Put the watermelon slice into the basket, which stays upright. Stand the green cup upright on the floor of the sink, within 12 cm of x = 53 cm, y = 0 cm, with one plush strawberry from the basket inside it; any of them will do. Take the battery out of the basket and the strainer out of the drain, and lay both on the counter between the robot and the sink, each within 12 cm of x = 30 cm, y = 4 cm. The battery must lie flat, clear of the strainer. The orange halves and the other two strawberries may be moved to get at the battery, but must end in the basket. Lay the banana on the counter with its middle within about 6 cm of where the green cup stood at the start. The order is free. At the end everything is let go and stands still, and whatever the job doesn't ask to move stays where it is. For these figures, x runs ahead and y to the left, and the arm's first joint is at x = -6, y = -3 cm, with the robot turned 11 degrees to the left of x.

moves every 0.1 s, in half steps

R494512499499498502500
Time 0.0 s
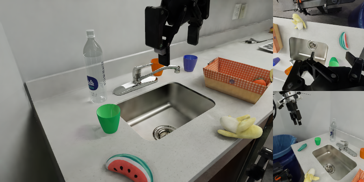C530 R520530336513598517430521431088e621440282

R487524495497494501500
R471550491494490503500
R459572487491484504500
R444602481487478507500
R434622475484474507500
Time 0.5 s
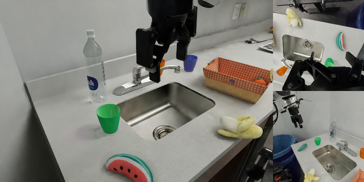C530 R514540335509598515435517426088e616440287

R424634472482472508500
R421640470479470509500
R422634471479470509500
R426626473480472507500
R437604477483478506500
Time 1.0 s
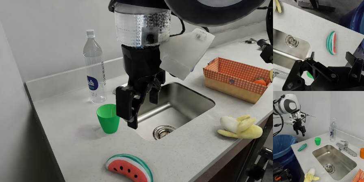C530 R502565330503600506449506414088e602441299

R444582481485480506500
R454552488490486506500
R463530493494490503500
R472512496498492504500
R480502498498494504500
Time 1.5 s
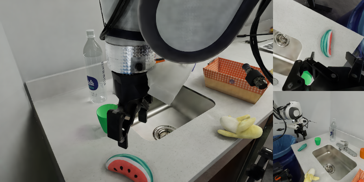C530 R497575328501600500454501411088e593445305

R487496499
R488496500
R490496501
R490496501
R493498501
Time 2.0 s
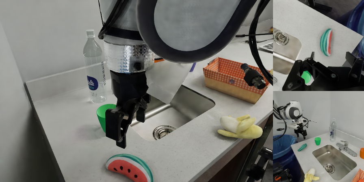C530 R496574328501600500455500411088e593445306

R494498499
hold
hold
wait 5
R500518500
R500534500
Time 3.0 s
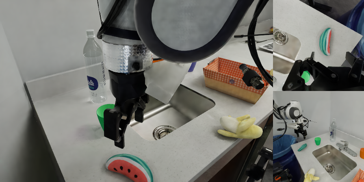C530 R495575328500600500456500410088e592445307

R502568501
R503596504
R505614507
R507620508504504497500
R505602507505504498500
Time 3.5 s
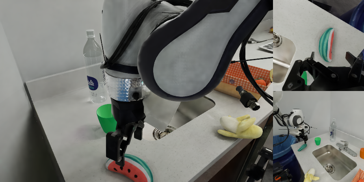C530 R494589328499600498456498410088e585450313

R504582505505504498500
R502560505505502498500
R501544507505502498500
R498526508507502499500
R500512509507502499500
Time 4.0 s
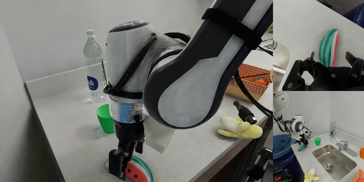C530 R495602327500600497456498410088e578455317

R500504509507502499460
R501500507505502498460
R502500508505502498460
R502500508505502498460
R503502506505502498460
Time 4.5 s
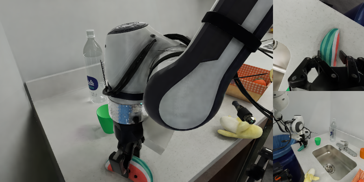C530 R495602328500600499455499410054e578455317

R503500504503502499460
R504500502503502499460
R504500502501500498460
R504500502500500500460
R504500502500500500460
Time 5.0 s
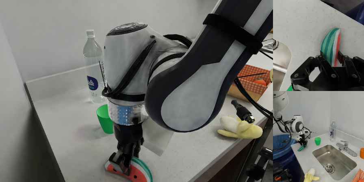C530 R495602328500600500455500411044e578455316

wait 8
R503482499
R503464499
R503426499
R505392498
R526358507
R545338518
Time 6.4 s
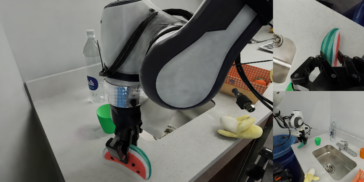C530 R494589330499600501454500411043e584450313

R585360545500498496490
R619392566503496495490
R646432578504496493490
R657460584502496492490
R659474585501498494490
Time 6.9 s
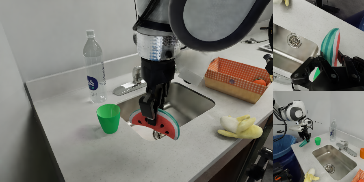C530 R514574346503600504455505411043e602442303

R654476585501498494490
R648474584
R644472582502496496490
R643472584502496496490
R642472585503494495490
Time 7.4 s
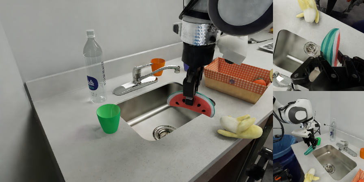C530 R541571365506600506454508411043e612440298

R643472588503494495490
R644472591504494493490
R644474591506494494490
R641474592506494494490
R640474591506494494490
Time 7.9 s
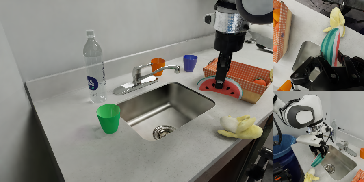C530 R568568383509599509456512411043e618439295

R638474594505494496490
R632476600505494496490
R627476609505494496490
R612480628507494495490
R599486644507494495490
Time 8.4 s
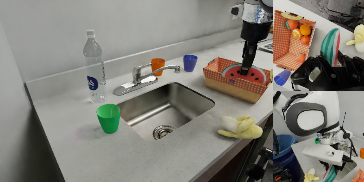C530 R592565398512599512456516411043e621439297

R577496663506494494490
R560504677504494493490
R537510685504494493490
R521516690504494493490
R508518671504494493490
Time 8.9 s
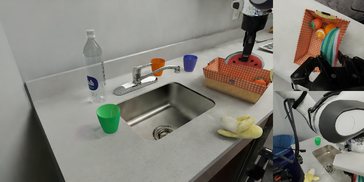C530 R605563428516597516458522412043e617442315

R500518653503494495490
R495516616
R493510587
R494506556
R492502535
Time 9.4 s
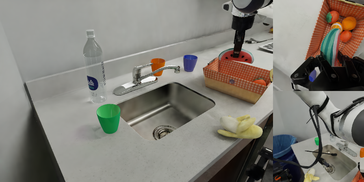C530 R606565444518596519460525412043e613447329

R494500519
R493498512
R492498510
R492500510
R493500508
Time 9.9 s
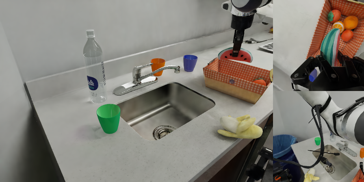C530 R605565446518597519460524412043e613448330

R494502506
R496502503
R497502501
hold
hold
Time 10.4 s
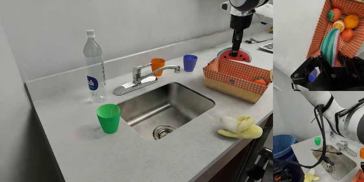C530 R605565447517597517460523411043e612449331

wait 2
R502518501
R505536503
R510572510
R515600518
R515620522
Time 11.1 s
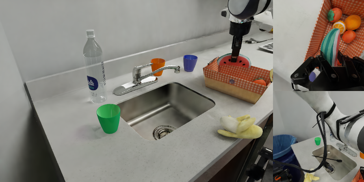C530 R606574447517597516460521411043e611451336

R516626525
R513616523
R508602523
R504576523
R500556521
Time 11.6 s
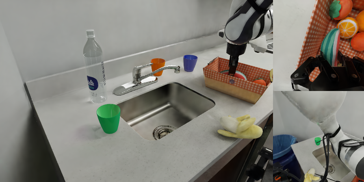C530 R609594448517597515461521410043e610459346

R498542515
R498536512506502501490
R499524511507502499490
R499514511507502499490
R499510511507502499514
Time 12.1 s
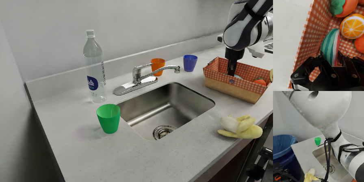C530 R609598449517597515461521410043e609462349

R500510509505502498513
R500510509505502498513
R500510509505502498506
R501506507
R502500505
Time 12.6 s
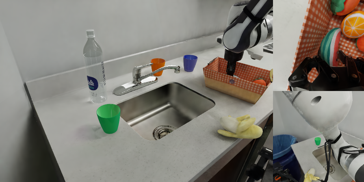C530 R608600450517597516460522411056e609463350

R503496504
R502494501
R500496500
hold
hold
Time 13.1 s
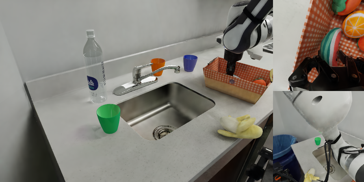C530 R609600450518597517460523411056e608463350

hold
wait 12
R497482494
R493464492
R491442488494496503500
R490426481485490503500
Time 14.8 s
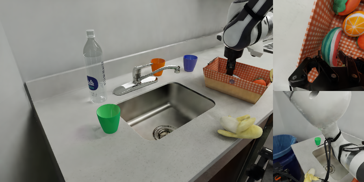C530 R608596451518597517461523411056e609462349

R490422476464472507500
R491422479447456514500
R491430484434446521500
R490440485429440525500
R481454480428438527507
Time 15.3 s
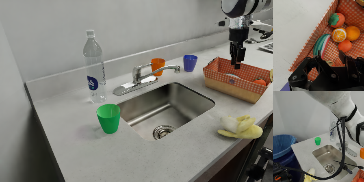C530 R610580444513598487486489402056e614460347

R472470476428440527507
R468486475435446526505
R464496478444454524500
R467504486456466522500
R472506493469476519500
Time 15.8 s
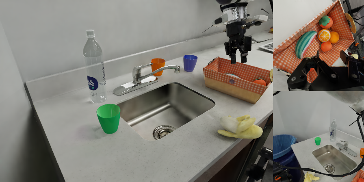C530 R608574437514589457516455412062e614468356

R478506502480484516500
R483506506488490514500
R484506507491494513500
R485506506493496512500
R485508506494498511500
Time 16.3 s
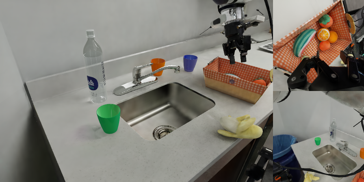C530 R607574437515587453520451415062e614472359

R485508503496498511500
R486508504497498510500
R488506500498500508500
R493502501
R496500500
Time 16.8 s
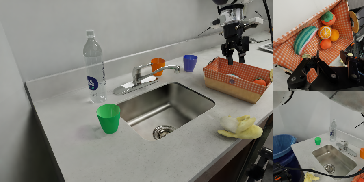C530 R605575438511587452523451416062e615474360

hold
hold
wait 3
R500514488498494504500
R498530478497486505500
R499552465498482508500
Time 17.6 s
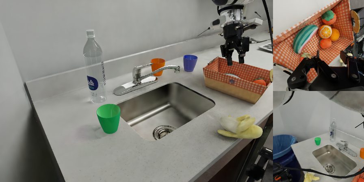C530 R605576437511587451527450418062e615474361

R499570456500480509500
R506580455501486507500
R513580452503492504500
R515572456504494500500
R516568459504496500500
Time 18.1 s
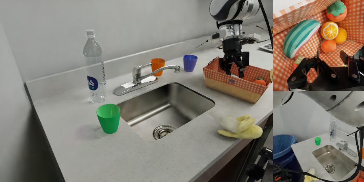C530 R605590429510586449534449421062e616474361

R515554465505496498500
R514542471505496498500
R514534475505496498500
R513530480505496498500
R513520484506496497500
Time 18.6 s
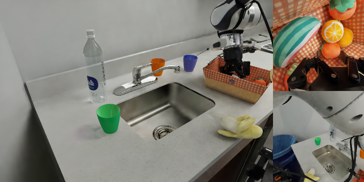C530 R605598425509585449534449421062e616474361

R512512491508496498500
R512506495508496498460
R512502495506496497460
R512498495506496497460
R512498495506496497460
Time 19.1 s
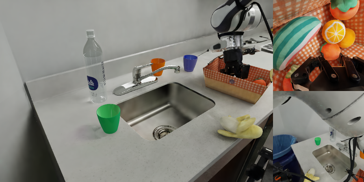C530 R605599424509586450534450421042e616474361

R510498494505496498460
R507498495504498497460
R505498496501498498460
hold
hold
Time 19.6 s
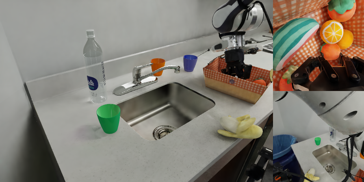C530 R607599423511587452535451420042e617472359

hold
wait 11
R499486511
R497472519
R492440535
R488414543
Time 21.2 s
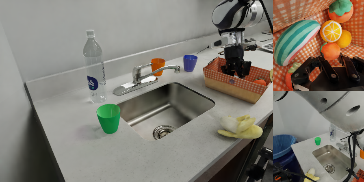C530 R606594427511587453535452420042e616472359

R482382558
R477362567
R448360544499516497490
R421370518503532495490
R387410465506550489490
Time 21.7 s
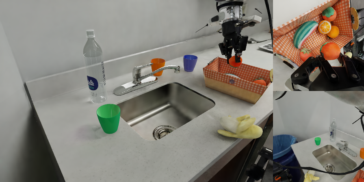C530 R600571437509588454526453415042e615470357

R365440421507564488490
R359462388508570486490
R362476369510574482490
R369480361511576483490
R372480359514576483490
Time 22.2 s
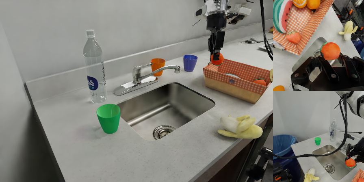C530 R572565422499590457484458411042e610459346

R374482360516578484490
R375484362516578484490
R374488369516578484490
R373492375516578484490
R369496385516580484490
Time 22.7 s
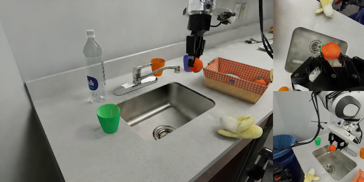C530 R548563403493594467444469423042e606449330

R368500391515580485490
R366506399515580485490
R364508407514580487490
R363512413514580487490
R363514417513578484490
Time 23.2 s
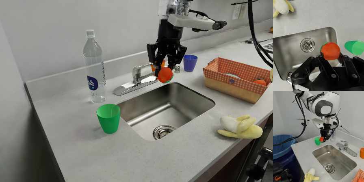C530 R517564384490598482409483461042e600446320

R362520426514578483490
R359528433514578483490
R353540448514576483490
R347550459511576483490
R360554476510568485490
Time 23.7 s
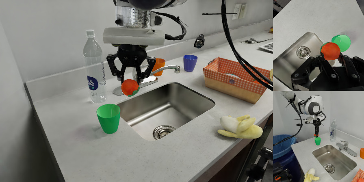C530 R490567369495600495400495506042e589450320

R376558489509560487490
R410550501506544489490
R439540507503532490490
R468524512500520491490
R489510512500512491490
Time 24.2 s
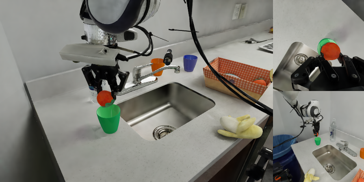C530 R475575367497600499404498529042e577459324

R500504509502506492490
R504502505502504492490
R506502501501502494490
R507504499501502494490
R505504498
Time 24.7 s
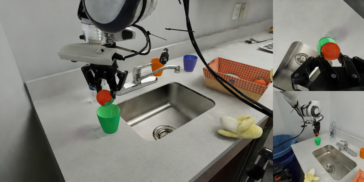C530 R475574368499600500405499531042e576460324

R503504499
hold
hold
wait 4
R500514500
R500530500
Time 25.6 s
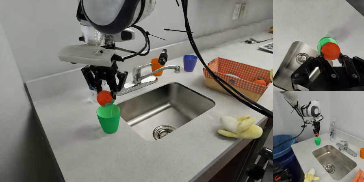C530 R475575368501600500405501532042e575460324

R499546502
R496558503
R494556503
R491552504
R489542503
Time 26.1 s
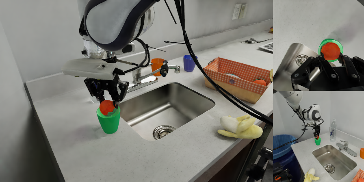C530 R476585368503600499405503531042e572463326

R490532501
R490520501
R490510501
R492504502502500505514
R491500504502500505507
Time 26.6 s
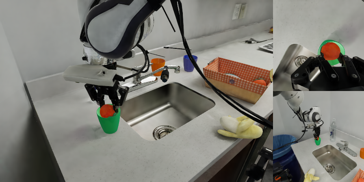C530 R476588368502600499405502531045e571465327

R491500504502500505507
R495502502
hold
hold
R504502497
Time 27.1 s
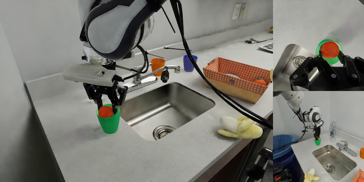C530 R474588369500600500405500531049e571465327

R504502497
R504500497
R504500497
R504498497
R501498498
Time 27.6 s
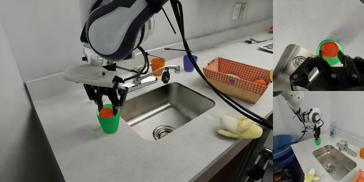C530 R475588369500600500405500531049e571465327

R501496498
R501496498
R501496498
R501496498
R501496498
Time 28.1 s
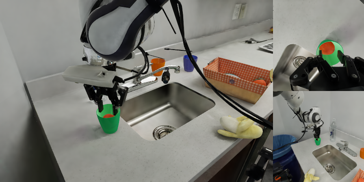C530 R475588369500600500405500531049e571465327

R501496498
R501496498
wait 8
R500482500498500495500
R500464500497500489500
R483458506494500483478
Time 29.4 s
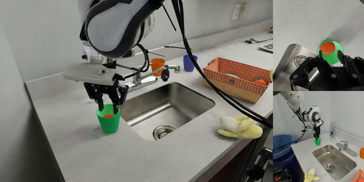C530 R475587368501600500405501531049e571464326

R461458513492502477478
R441476520492502477482
R426500526490502476491
R436536524494502483500
R452558521495502488500
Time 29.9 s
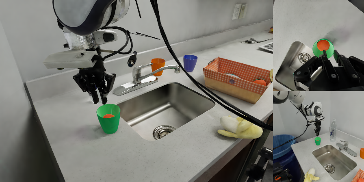C530 R469580369514599496406514530027e564472327

R472570519497502494500
R487566516498502495500
R494556515
R494548515
R490536515
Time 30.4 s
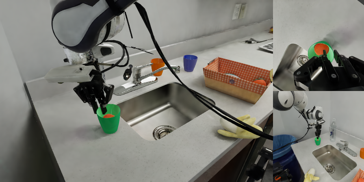C530 R468589369516598494406518531027e560478329

R487526516
R487518516502500501473
R487514516502500501473
R487514516502500501476
R487514516502500501486
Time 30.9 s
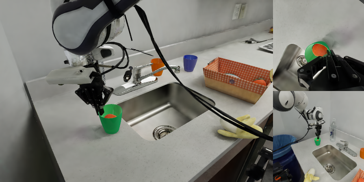C530 R468590370516598494406517531005e560479330

R490514515503500499495
R491514511
R495514509
R500514504
R503512504
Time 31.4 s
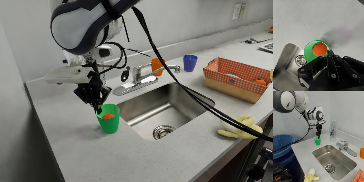C530 R466590371516599494406517531004e559481330

R504512502
R504512502
R504512502
R506512501
R506512501
R506512501
R506512501
R506512501
R506512501
R506512501
R504512500
R506512501
R506512501
R506512501
R506512501
R504512500
R506494501501506498497
R506476501501512498497
R519444511501526498497
R533414518501538498497
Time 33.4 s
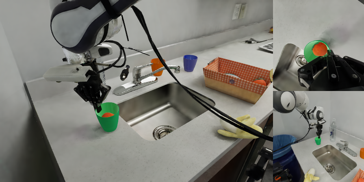C530 R466589373515599495408516537004e560480331

R575414542499548497497
R614420558495554497497
R646442571494556499497
R665462573492556498497
R666486567493558501497
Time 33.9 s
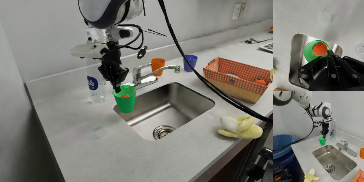C530 R483580391514599491424517563004e568473334

R655502558495562502497
R622538535496546503497
R591568514496532503497
R554598489496518503497
R528614474496510503497
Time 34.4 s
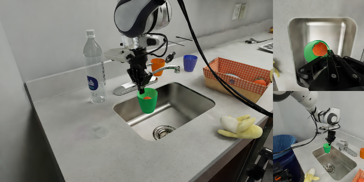C530 R502592402512599488439517577004e574471339

R510626474498508504497
R504630477498506504497
R502620480498506504497
R500610484498506504497
R498582487498506504497
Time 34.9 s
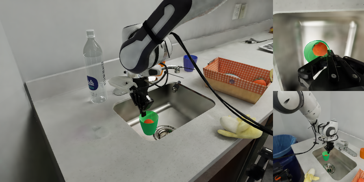C530 R504618399512599487439517578004e569482343

R495556493499506502497
R494532494499506502497
R493518496499506502497
R493512496499506502497
R494512494499506502497
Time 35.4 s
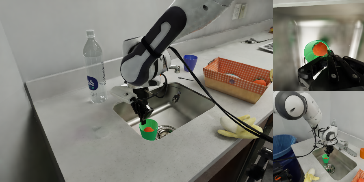C530 R504627399512598487440517578004e567487345

R494506494499506502497
R495500493499506502497
R495500493499506502521
R495500493499506502521
R495500493499506502519
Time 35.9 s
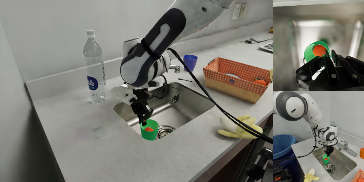C530 R504628399511598487440517578019e566488346

R498498492499506502510
R497494494
R498492495
R502492496
R504492497
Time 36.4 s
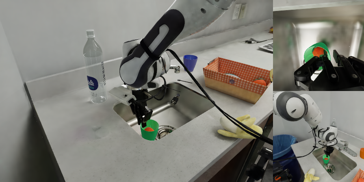C530 R503628399510599486441517579025e566489345

R504492497
R504492497
R504492497
R505494496
R506496494
R506498494
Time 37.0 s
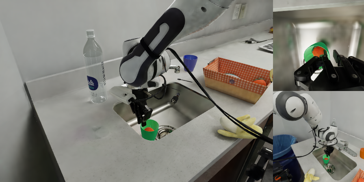C530 R503627399510599487441517579025e566488345

R506498494
R504500497
R501500498
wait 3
R499482502
R497464505
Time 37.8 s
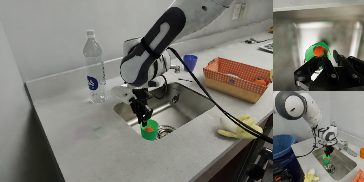C530 R503626399510599487441517579025e567487345

R497436505
R498416504
R505392496502500501500
R509376491505500503500
R517356482508500507500
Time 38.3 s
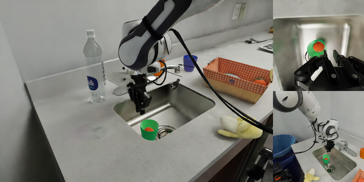C530 R501610401507599490441513580025e571477341

R523340474511500509500
R542336466513500509500
R557336458517500511500
R576368453513474509500
R589400451510446508500
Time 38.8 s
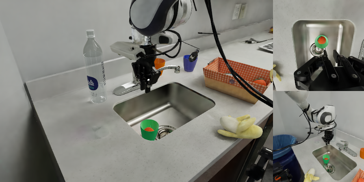C530 R505584396501600497439504579025e582458330

R603436450507420504500
R615462454505406503500
R621478455504398502500
R625486455504394502500
R625486452505392503540
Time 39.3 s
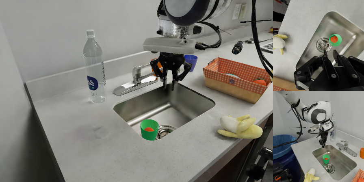C530 R528576386501600497405502530026e598446317

R623484451505392503540
R621480450504392505540
R621478450504392505540
R620476452504392505540
R619476454506392506531
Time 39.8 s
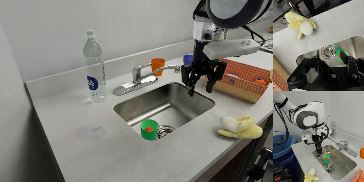C530 R551575375503600497407501464066e612440304

R618476456506392506523
R617474457505392507514
R615474461506394506506
R614472463506396506500
R602472469507406504500
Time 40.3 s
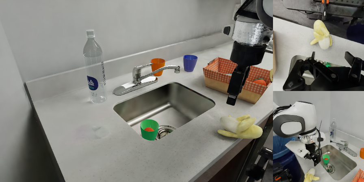C530 R573574365501600497446498416085e627440289

R590472474508416502500
R566472484508436502500
R549474495507454499500
R534476505507468499500
R525478512506476497500
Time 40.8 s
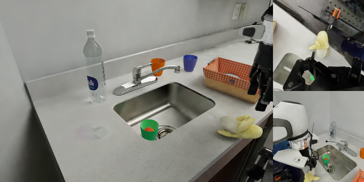C530 R583573359499600498476498403085e637442278

R520478518506484497500
R515480522505488496500
R513480526505492496500
R513480526505494496500
R512480527505494496500
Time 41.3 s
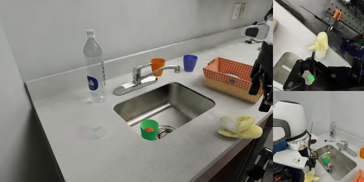C530 R584573359499600498480498402085e639443277

R511482526504496497500
R509484521
R504490514
R501496507
hold
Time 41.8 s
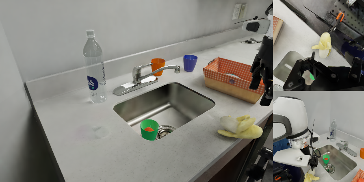C530 R585570362500600500482500402085e639443276

hold
R499504497
R499504497
R498504499
hold
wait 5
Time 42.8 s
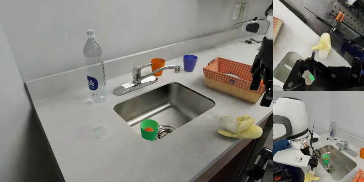C530 R585571362500600500482500402085e638443277

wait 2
R496514503
R495530502
R495560502502504501500
R494586499
R496608495
R498618495
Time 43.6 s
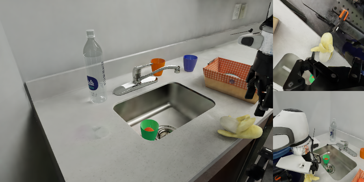C530 R584582362500600501482501402085e632441286

R499614497
R499606497
R498586499
R498568499
R498552504
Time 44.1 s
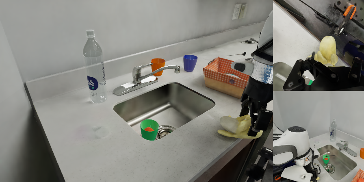C530 R584598361500600500481500402085e618440304

R499540506
R498526508
R501516507
R501508507502502501460
R499502506502502501460
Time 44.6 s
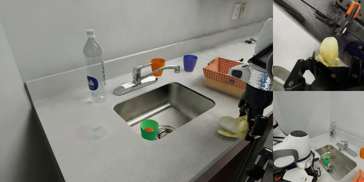C530 R584602361501600499481500402077e613441310

R500500504502502501460
R500498504502502501460
R501500503502502501460
R499500502502502501460
R500500500502502501460
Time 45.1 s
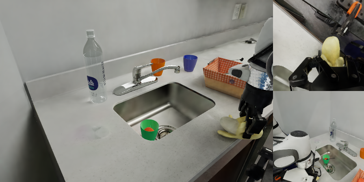C530 R584602362500600500480500402054e613441310

R501500498500502500460
R499500497500502500460
hold
hold
hold
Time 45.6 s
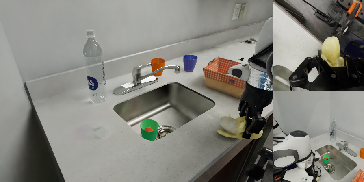C530 R584602362500600500480500402054e613441310

hold
hold
hold
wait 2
R501482498
R501466498
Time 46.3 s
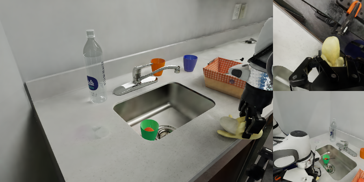C530 R584602362501600501479501402054e614441309

R501428498
R502392496
R474364502499508502490
R447350505501518503490
R401380505502532501490
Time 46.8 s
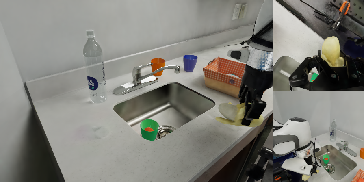C530 R580589362501600500476500403054e624439296

R368420503502542501490
R342460500498548499490
R334488500495550497490
R330504507493552496490
R328512510491552495490
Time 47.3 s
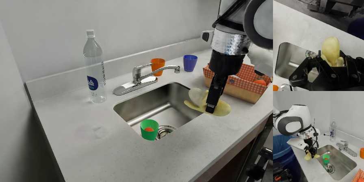C530 R551578362498600504447503415054e618439296

R324514513490554497490
R321514513490554497490
R320512512490554497490
R320510512491554495490
R320510512491552495490
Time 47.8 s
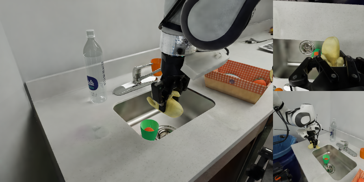C530 R519579363497600503421500438054e600443308

R321510513492552493490
R324512517494552494490
R323512519495552493490
R331532521495550493490
R338552520495548493490
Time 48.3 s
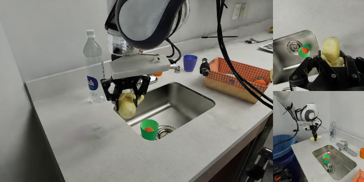C530 R487580363497600501406497467054e581453317

R385586521498534492490
R428612522498520492490
R468608521498508492490
R484590521498504495490
R489562519
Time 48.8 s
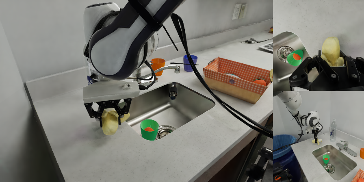C530 R476598363500600499402499478054e567466323

R490542518
R491522513
R493510512
R493502512503500499523
R494500511503500499523
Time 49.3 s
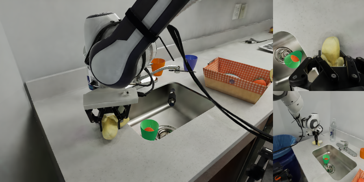C530 R476602364499600499402499479054e565469325

R496500511502500496523
R497500510502498496516
R498502508502498496508
R502502505
R504502502
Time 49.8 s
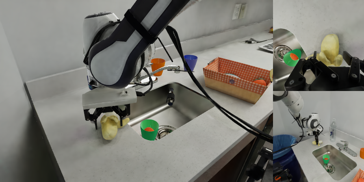C530 R475602365499600501402500478077e565470325

R504500500
R504498497
hold
hold
hold
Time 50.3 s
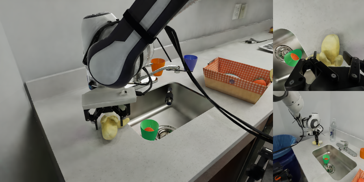C530 R475602365501600500402501478077e565470324

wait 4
R502482501
R502464501
R503426499
R503392499
R518364505499508502500
R534350512499514502500
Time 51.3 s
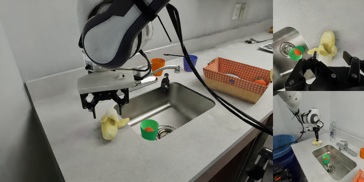C530 R475588367501600501402502480077e569465323

R576390533497542501500
R612434553496568503500
R644482566495586504460
R657510571495594504460
R657518571496598507460
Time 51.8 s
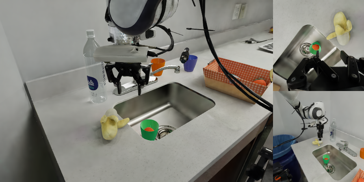C530 R495578381504600502403504524060e579456321

R649518569498598508468
R641524564499600511476
R631532561499602511486
R610566549499580511494
R590596540500554509500
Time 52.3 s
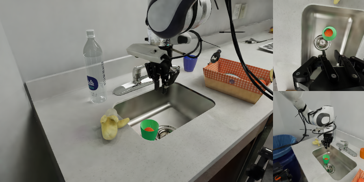C530 R521585396504600500433503574032e585454324

R560632524500530509500
R536660518501516507500
R520672513501508507500
R511674513501504507500
R505650512501500507500
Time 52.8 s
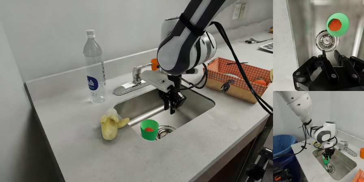C530 R531612398504600499441503580031e578463333

R500624516500500509500
R492584518500500509500
R488556518501498510500
R487528516501498510500
R485514510500498509500
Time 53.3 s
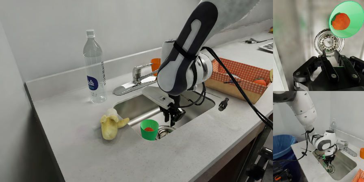C530 R532626400504600500441503581031e573472339

R487506507500500509500
R488504505500500509500
R491504504500500509500
R491504504500498509500
R495504504499498506500
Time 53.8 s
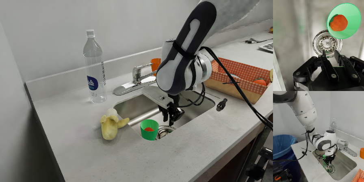C530 R530626400502600500441501580031e573473340

R498504504
R499504502
hold
hold
hold
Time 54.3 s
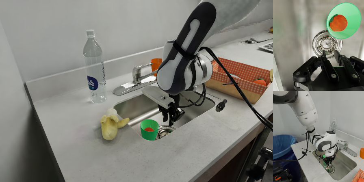C530 R530627401500600499440501580031e574474341

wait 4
R501516503
R500530504
R499550506
R498566508
R496574507
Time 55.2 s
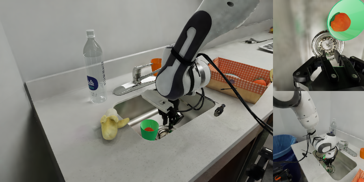C530 R531633401501600499440501580031e572478343

R496578507
R496568507
R496556507
R494542506
R494534506
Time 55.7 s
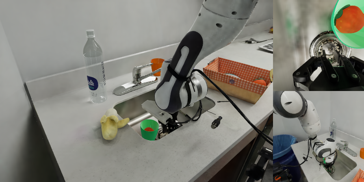C530 R531644401501600499440501580031e569486347

R495528504
R495528504
R496520503
R496512503
R496504503
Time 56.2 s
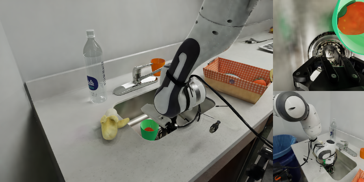C530 R530648401501600499440501580031e568490348

R496500503
hold
hold
R500500500502500501469
R500500500500500500469
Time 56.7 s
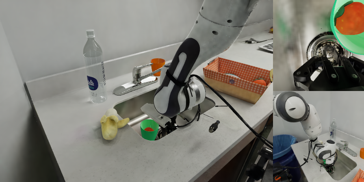C530 R530648402500600499440501580028e568490348

R501500498500500500473
R502500496500500500482
R501500498500500500489
R501500498500500500490
R501500498500500500490
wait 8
R501482498
R501464498
R504442497
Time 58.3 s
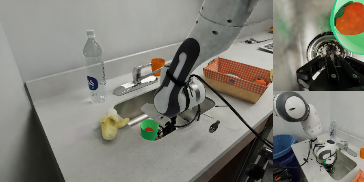C530 R530648402500600500440500580011e568489348

R504420497
R509398491
R519384486
R525372480
R530364475496500495490
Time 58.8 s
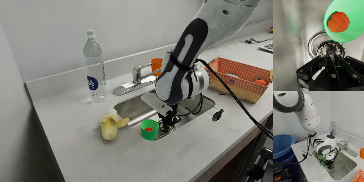C530 R529634403498600501440498580011e572479344

R525344475497500494490
R522328473497500494490
R519314469497500494490
R519306465497500494490
R529322436497500494490
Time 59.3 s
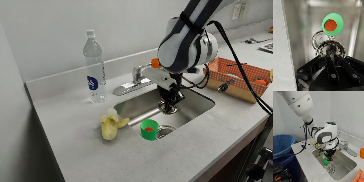C530 R529606401497600500439498580011e581461332

R541340406498502492490
R551388366499504493490
R558428338499504493490
R563460320499504493490
R563474320500504496490
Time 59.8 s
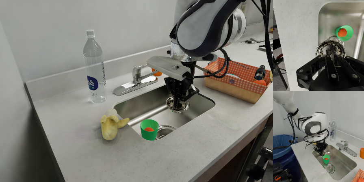C530 R533591381499600498439501579011e593447318

R558486329
R553494337
R541520381504504500490
R529544422504504500490
R518550467504504500490
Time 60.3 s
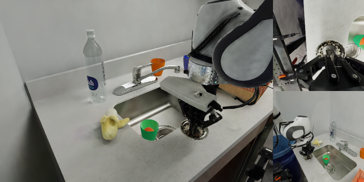C530 R541595353500600498439501579011e601443308

R509550491
R501542503
R495536504
R491524504
R491512504
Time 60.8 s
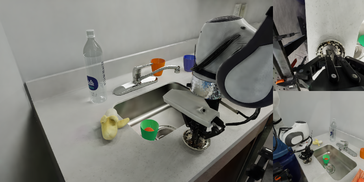C530 R543603352500600499439500579011e596445311

R488502505500504500526
R488498505500504500526
R488498505500504500525
R490498506501504498516
R490498506501504498507
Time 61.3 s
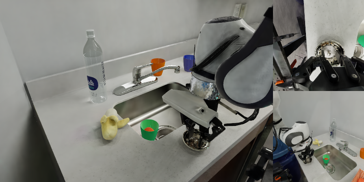C530 R543603352499600500439500580037e595445311

R494500503
hold
hold
R504500500
R506498501
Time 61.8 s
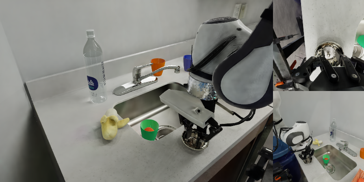C530 R541603352500600500441500580036e594445311

R506498501
R504498500
hold
hold
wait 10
R500480500
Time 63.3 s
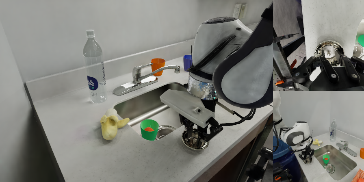C530 R542603352501600500440501580036e595445311

R500462500
R500430500496494503500
R500402500494488503500
R521382516487476507500
R543372533482464508500
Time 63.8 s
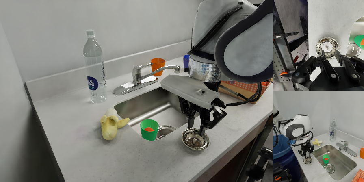C530 R542592352502600497437503577036e604442306

R581394561480462512500
R604418580480462512500
R617444590480462512500
R620460593478462511500
R616468596478460511500
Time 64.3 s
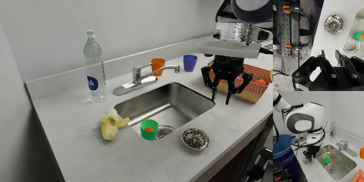C530 R564575368500599484419509558036e621439302

R612470599478460511500
R611470605479460509500
R611474609480460507500
R613480615480460507500
R612484619481458505500
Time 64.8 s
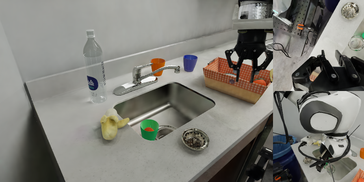C530 R587566385499596471408510537036e621440307

R610494627481458505500
R604500635479458505500
R593516647478456506500
R581528656476456507500
R566546662476458507528
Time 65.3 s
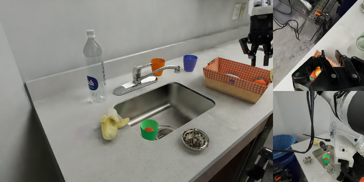C530 R609562406505592461401510513038e612446324

R555560665477458505528
R536566650480464507525
R521568635482468508517
R508562605486476508508
R500552582491482509500
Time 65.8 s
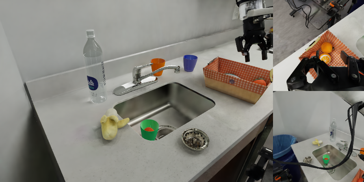C530 R618567426513587453401511494065e603461347

R491542557493488508500
R486534538497492510500
R483530527499494511500
R482528520499496511500
R484530516499496511500
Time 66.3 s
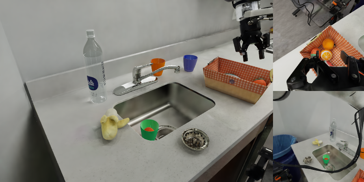C530 R618568430514586452401511490065e602466352

R484532516499496511500
R489530512500496509500
R494524511
R498514508
R498504508
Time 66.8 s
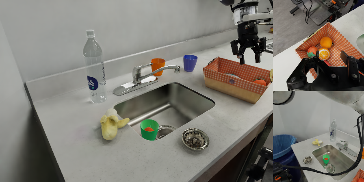C530 R617572431511586451401507489065e603469354

R499498506
R498496504
hold
hold
R500498496
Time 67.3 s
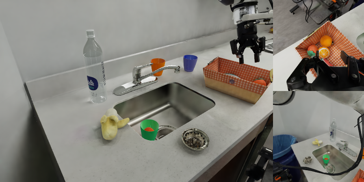C530 R617572433511587452401507488065e603469354

R500498496
R499498493
R499498493
R499498493
R502514485496500503500
R503528479494500506500
R505548471491498509500
R508562465489498512500
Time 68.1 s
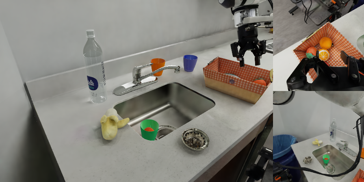C530 R617575430510586450401504488065e603469354

R510570465492498510500
R510576465496498507500
R509576464
R506574460
R505568462
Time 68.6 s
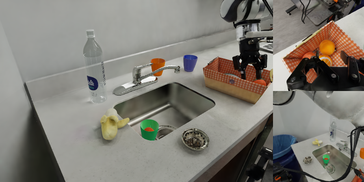C530 R618588422507585448401500487065e603469355

R506562464
R505550471
R505540478
R502532483
R503530486
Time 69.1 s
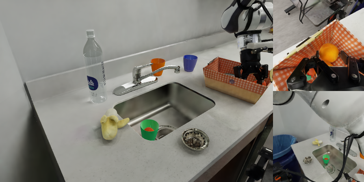C530 R619596417507585448401500487065e603469355

R502522492
R502514496
R503508499500500500460
R502506501500500500460
R502506501500500500460
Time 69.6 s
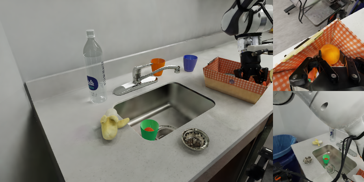C530 R619598416507585448401500488050e603469355

R502506501498500499460
R502504501498500499460
R502504501498500499460
R502504501498500499460
R504504502
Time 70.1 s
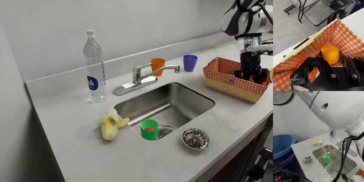C530 R619598416506585448401500488047e603470355

R503502504
R503500504
R503500504
R503500504
hold
hold
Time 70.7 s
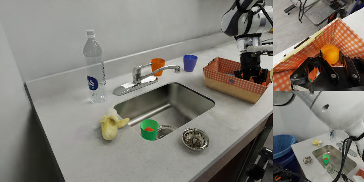C530 R619599416507585448401500488047e603470355

hold
hold
hold
hold
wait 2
R497482510
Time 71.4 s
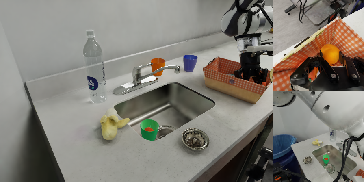C530 R619599416507585447401500488047e603471356

R497466519
R486454533504504500490
R479446543508510498490
R464454549520524493490
R450462550527538488490
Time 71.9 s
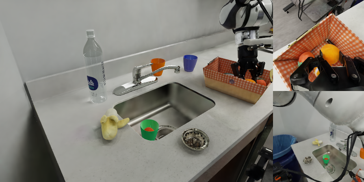C530 R616593424505587451400502493047e602470355

R439470549536548485490
R434476550541552484490
R439486540543552485490
R447494526540552486490
R462506507531540490490
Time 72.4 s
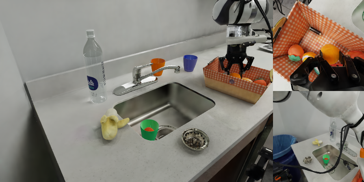C530 R606592435504595470402510520047e598467351

R473514494519528495490
R485522485513516498490
R494528483509512500490
R496530482506508501490
R496532482504506500490
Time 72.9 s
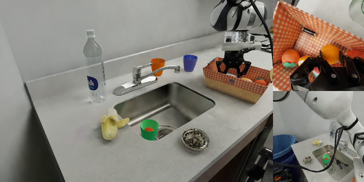C530 R603597434504597476405511530047e596467350

R494524485504506500490
R494514490504504502490
R493508492504504502515
R493508492504504502515
R493508492504504502515
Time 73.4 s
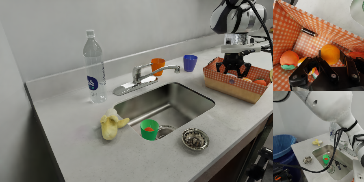C530 R604599434504597476405511530053e596467350

R493508492504504502508
R495502493
R496496495
R499492497
R499488497
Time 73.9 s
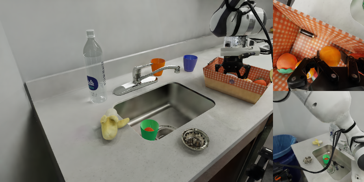C530 R603601433503597477406511532062e596467350

R499488497
R499490497
R499494497
hold
hold
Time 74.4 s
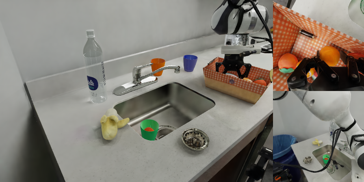C530 R602599433502598478406509532062e597466349

R503504499
R503502499
hold
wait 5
R502484505
R500466509
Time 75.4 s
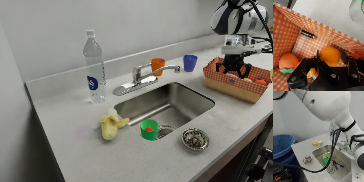C530 R603600433503597478406510532062e597466349

R500436512
R501410514
R510416499497478510500
R519432483497456519500
R529460459493432528465
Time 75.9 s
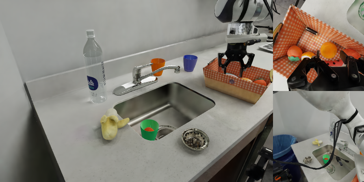C530 R604588434502598479402506521060e601461346

R538482439492418535465
R538498432491414536468
R532504433492416535477
R520506443494426531486
R513508452495434529495
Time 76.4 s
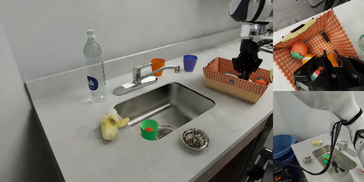C530 R611589426496596474403489477026e608458344

R506514460496440528500
R504518463497442526500
R505522466497444526500
R503524470497446526500
R504522477497454521500
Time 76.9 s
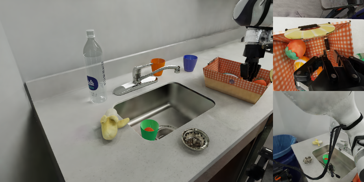C530 R613593419492595469422475443026e611457345

R502520483498464517500
R500514491498476512500
R500510496498486508500
R501506498499492506500
R500504500498494504500
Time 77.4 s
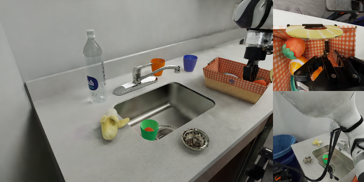C530 R613595418491594468430471435026e612458345

R500504500498496504500
R500504500
R500504500
hold
hold
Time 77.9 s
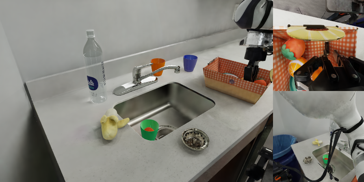C530 R614595417491594467431470434026e612458345

R497500505
R497500505
R497500505
R496500503
R496500503
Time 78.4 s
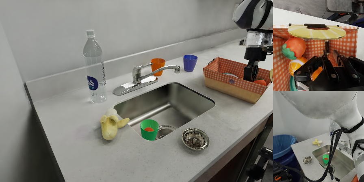C530 R613595418490594467432470434026e612458346

hold
hold
hold
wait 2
R506510489504500505500
R511520481508502507500
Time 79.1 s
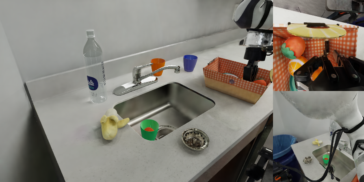C530 R613595418489594467432469434026e612458346

R515530476510502508500
R516536475512504507500
R512534482509502505500
R507532488508502502500
R503530495507500499500
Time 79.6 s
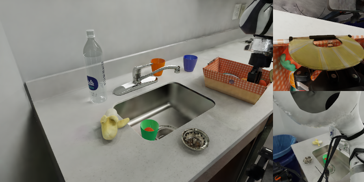C530 R615601415484594470432467434026e614459347

R501532498505500498500
R507526504
R513522509
R519522515
R525522521
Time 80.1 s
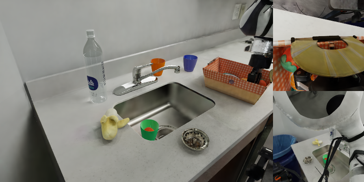C530 R616602415483594470432467434027e614459347

R528522524
R531522526
R523508520
R517492514
R502478508499498493500
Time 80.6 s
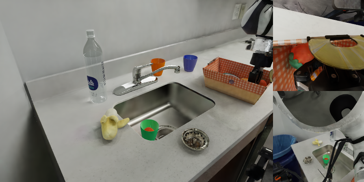C530 R618601418483594472432468434027e615460348

R488466505496498491500
R477462501493496487500
R471460498491496484500
R480470496494498485500
R489478494495500488500
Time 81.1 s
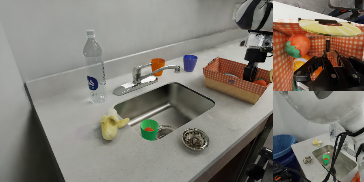C530 R613597420486594468433467434027e613460348

R504484493499500490500
R512488491499502490500
R514488492499502490500
R512488491499502490500
R508488493499500493500
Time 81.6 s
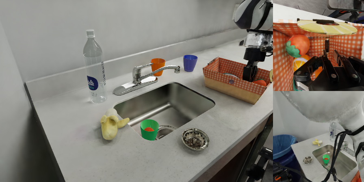C530 R614596420488594467432468434027e613460348

R504490493
R501494494
R499498493
R499502493
R500504496
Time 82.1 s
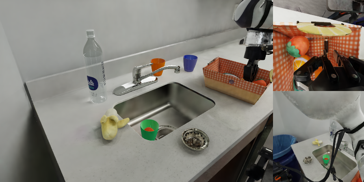C530 R614595419490594467431469434027e612459347

hold
hold
hold
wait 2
R508508493508500502500
R518516485515500502500
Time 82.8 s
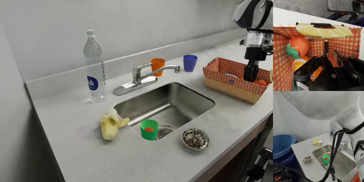C530 R614595419490594467431469434027e612459347

R521522479517500502500
R518522476516498504500
R510520482512498507500
R501520489508498507500
R497522496506500506500
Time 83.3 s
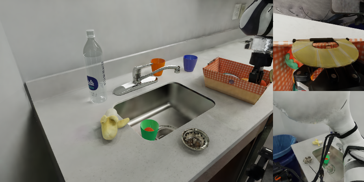C530 R618600415491596474431475432027e613457344

R495524502505500507500
R494528503503500506500
R493530505503500506500
R491528509503500506500
R492524510503500506500
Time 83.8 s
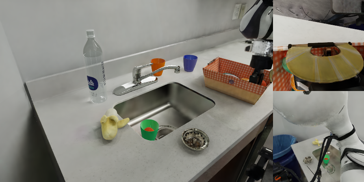C530 R618602413491596474431475432027e613457344

R491520511503500506500
R492518510503500506500
R492516510503500506500
R492516510502500505500
R495514509
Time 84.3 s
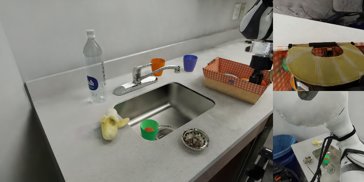C530 R618602414490596475431475432027e613457344

R495514509
R495514509
R495514509
R495514509
R495514509
R495514509
R495514509
R495514509
R495514509
R495514509501500503474
R495514509501500503474
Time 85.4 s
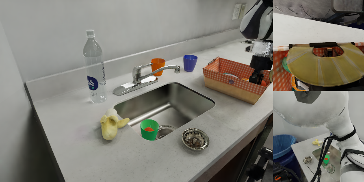C530 R618603414490596475432475432023e614457344

R496514507501500503477
R497512505499500502487
R497512505499500502488
R497512505500500500488
R497512505
R497512505
R497512505
R497512505
R497512505
R497512505
R497512505
R497512505
R497512505
R497512505
R497512505
R497512505
R497512505
R497512505
R497512505
R497512505
R497512505
R500496509
R501478514
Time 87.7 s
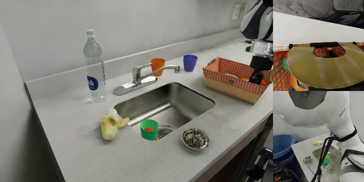C530 R617603414488596476432475431013e614457345

R504456518
R508434523
R513396526
R520364525
R519334511
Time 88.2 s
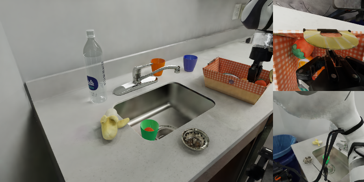C530 R617593420487596477433474430013e615455342

R515316497497504496490
R485350444500506491490
R458392394503510486490
R430442354504510484490
R409474333507510483490
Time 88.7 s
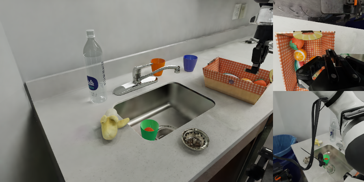C530 R610574412489597478430477432013e617446326

R400496338510510482490
R398504345511510483490
R395512360513512484490
R392518372515512485490
R392522381515512485490
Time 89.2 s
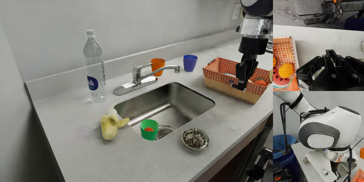C530 R587579388496599483425486435013e616441310

R391524387515510485490
R392528393515510485490
R392530397515510485490
R410550414514510487490
R428572431511510488490
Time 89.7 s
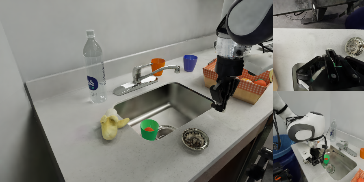C530 R564587369502600490421496438013e611441306

R463588459508508490490
R489594483504506493490
R503578499503504495490
R506560506
R507540508
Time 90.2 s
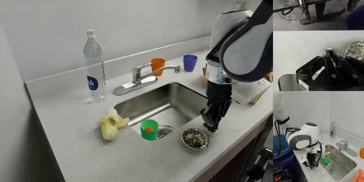C530 R560602363504600492420498440013e603444317

R505528512
R506514515
R506504515
R508502511502502496515
R508502511502502496515
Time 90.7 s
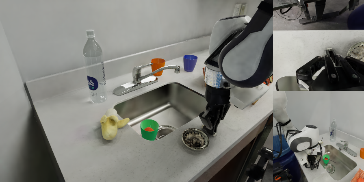C530 R560605364504600492420498440017e601446319

R508502511502502496514
R504500509502502496506
R502496505
R500496500
R499496497
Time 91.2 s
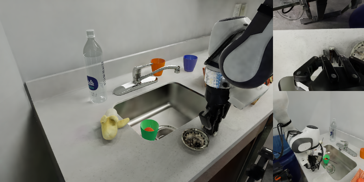C530 R561605365505600493419500441028e601446320

R497496496
R499496497
R501496498
R503496499
R503496499
R503496499
R501496498
R501496498
R501496498
R501496498
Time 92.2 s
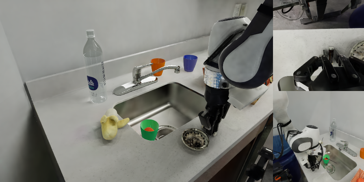C530 R561605365505600493420500441028e601446320

R501496498
hold
hold
hold
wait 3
R501484498
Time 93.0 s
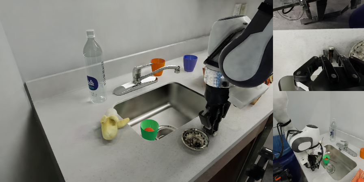C530 R561605365506600493420500441028e602445319

R501466498
R501432498
R498402499
R496372498501500503540
R496354495503500504540
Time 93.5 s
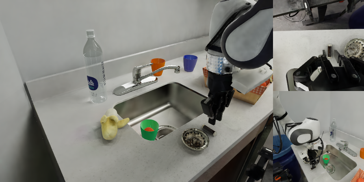C530 R561594366508599492419502441030e607442311

R497360494502498505540
R496374491502498505540
R496410491499498506540
R493440492497498505532
R491470495497498505524
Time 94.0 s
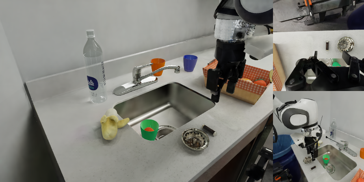C530 R562572365507600495419503441077e619439293

R490490497495498504515
R489500499495498504507
R488504498495498504500
R487504499497498505500
R487504499497498505500
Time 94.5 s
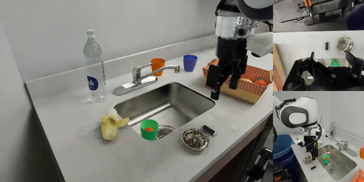C530 R562571365507600494419502441089e620439291

R488504500
R491504504
R493504505
R495504504
R495504504
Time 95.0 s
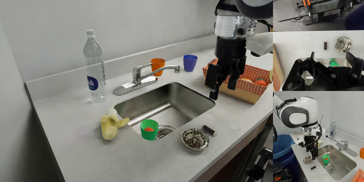C530 R561571365505600493420500440089e620439292

R498504504
R498502504
hold
hold
hold
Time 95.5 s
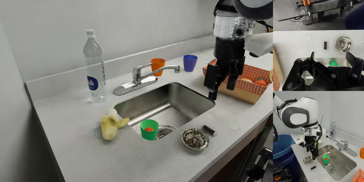C530 R561571365505600493420500440089e619439292

hold
hold
hold
hold
hold
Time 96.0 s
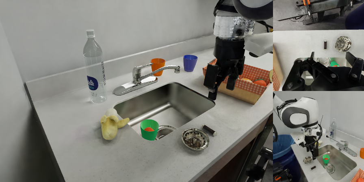C530 R560571365505600493420500440089e619439292

hold
hold
hold
hold
hold
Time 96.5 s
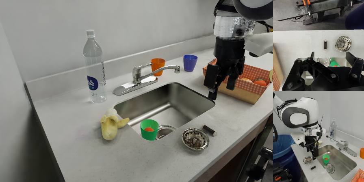C530 R561571365505600493420500440089e619439292

hold
hold
hold
hold
hold
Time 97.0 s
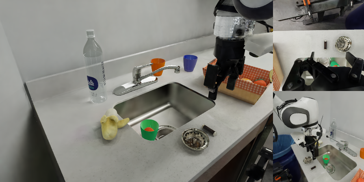C530 R561571365505600493420500440089e619439292

done
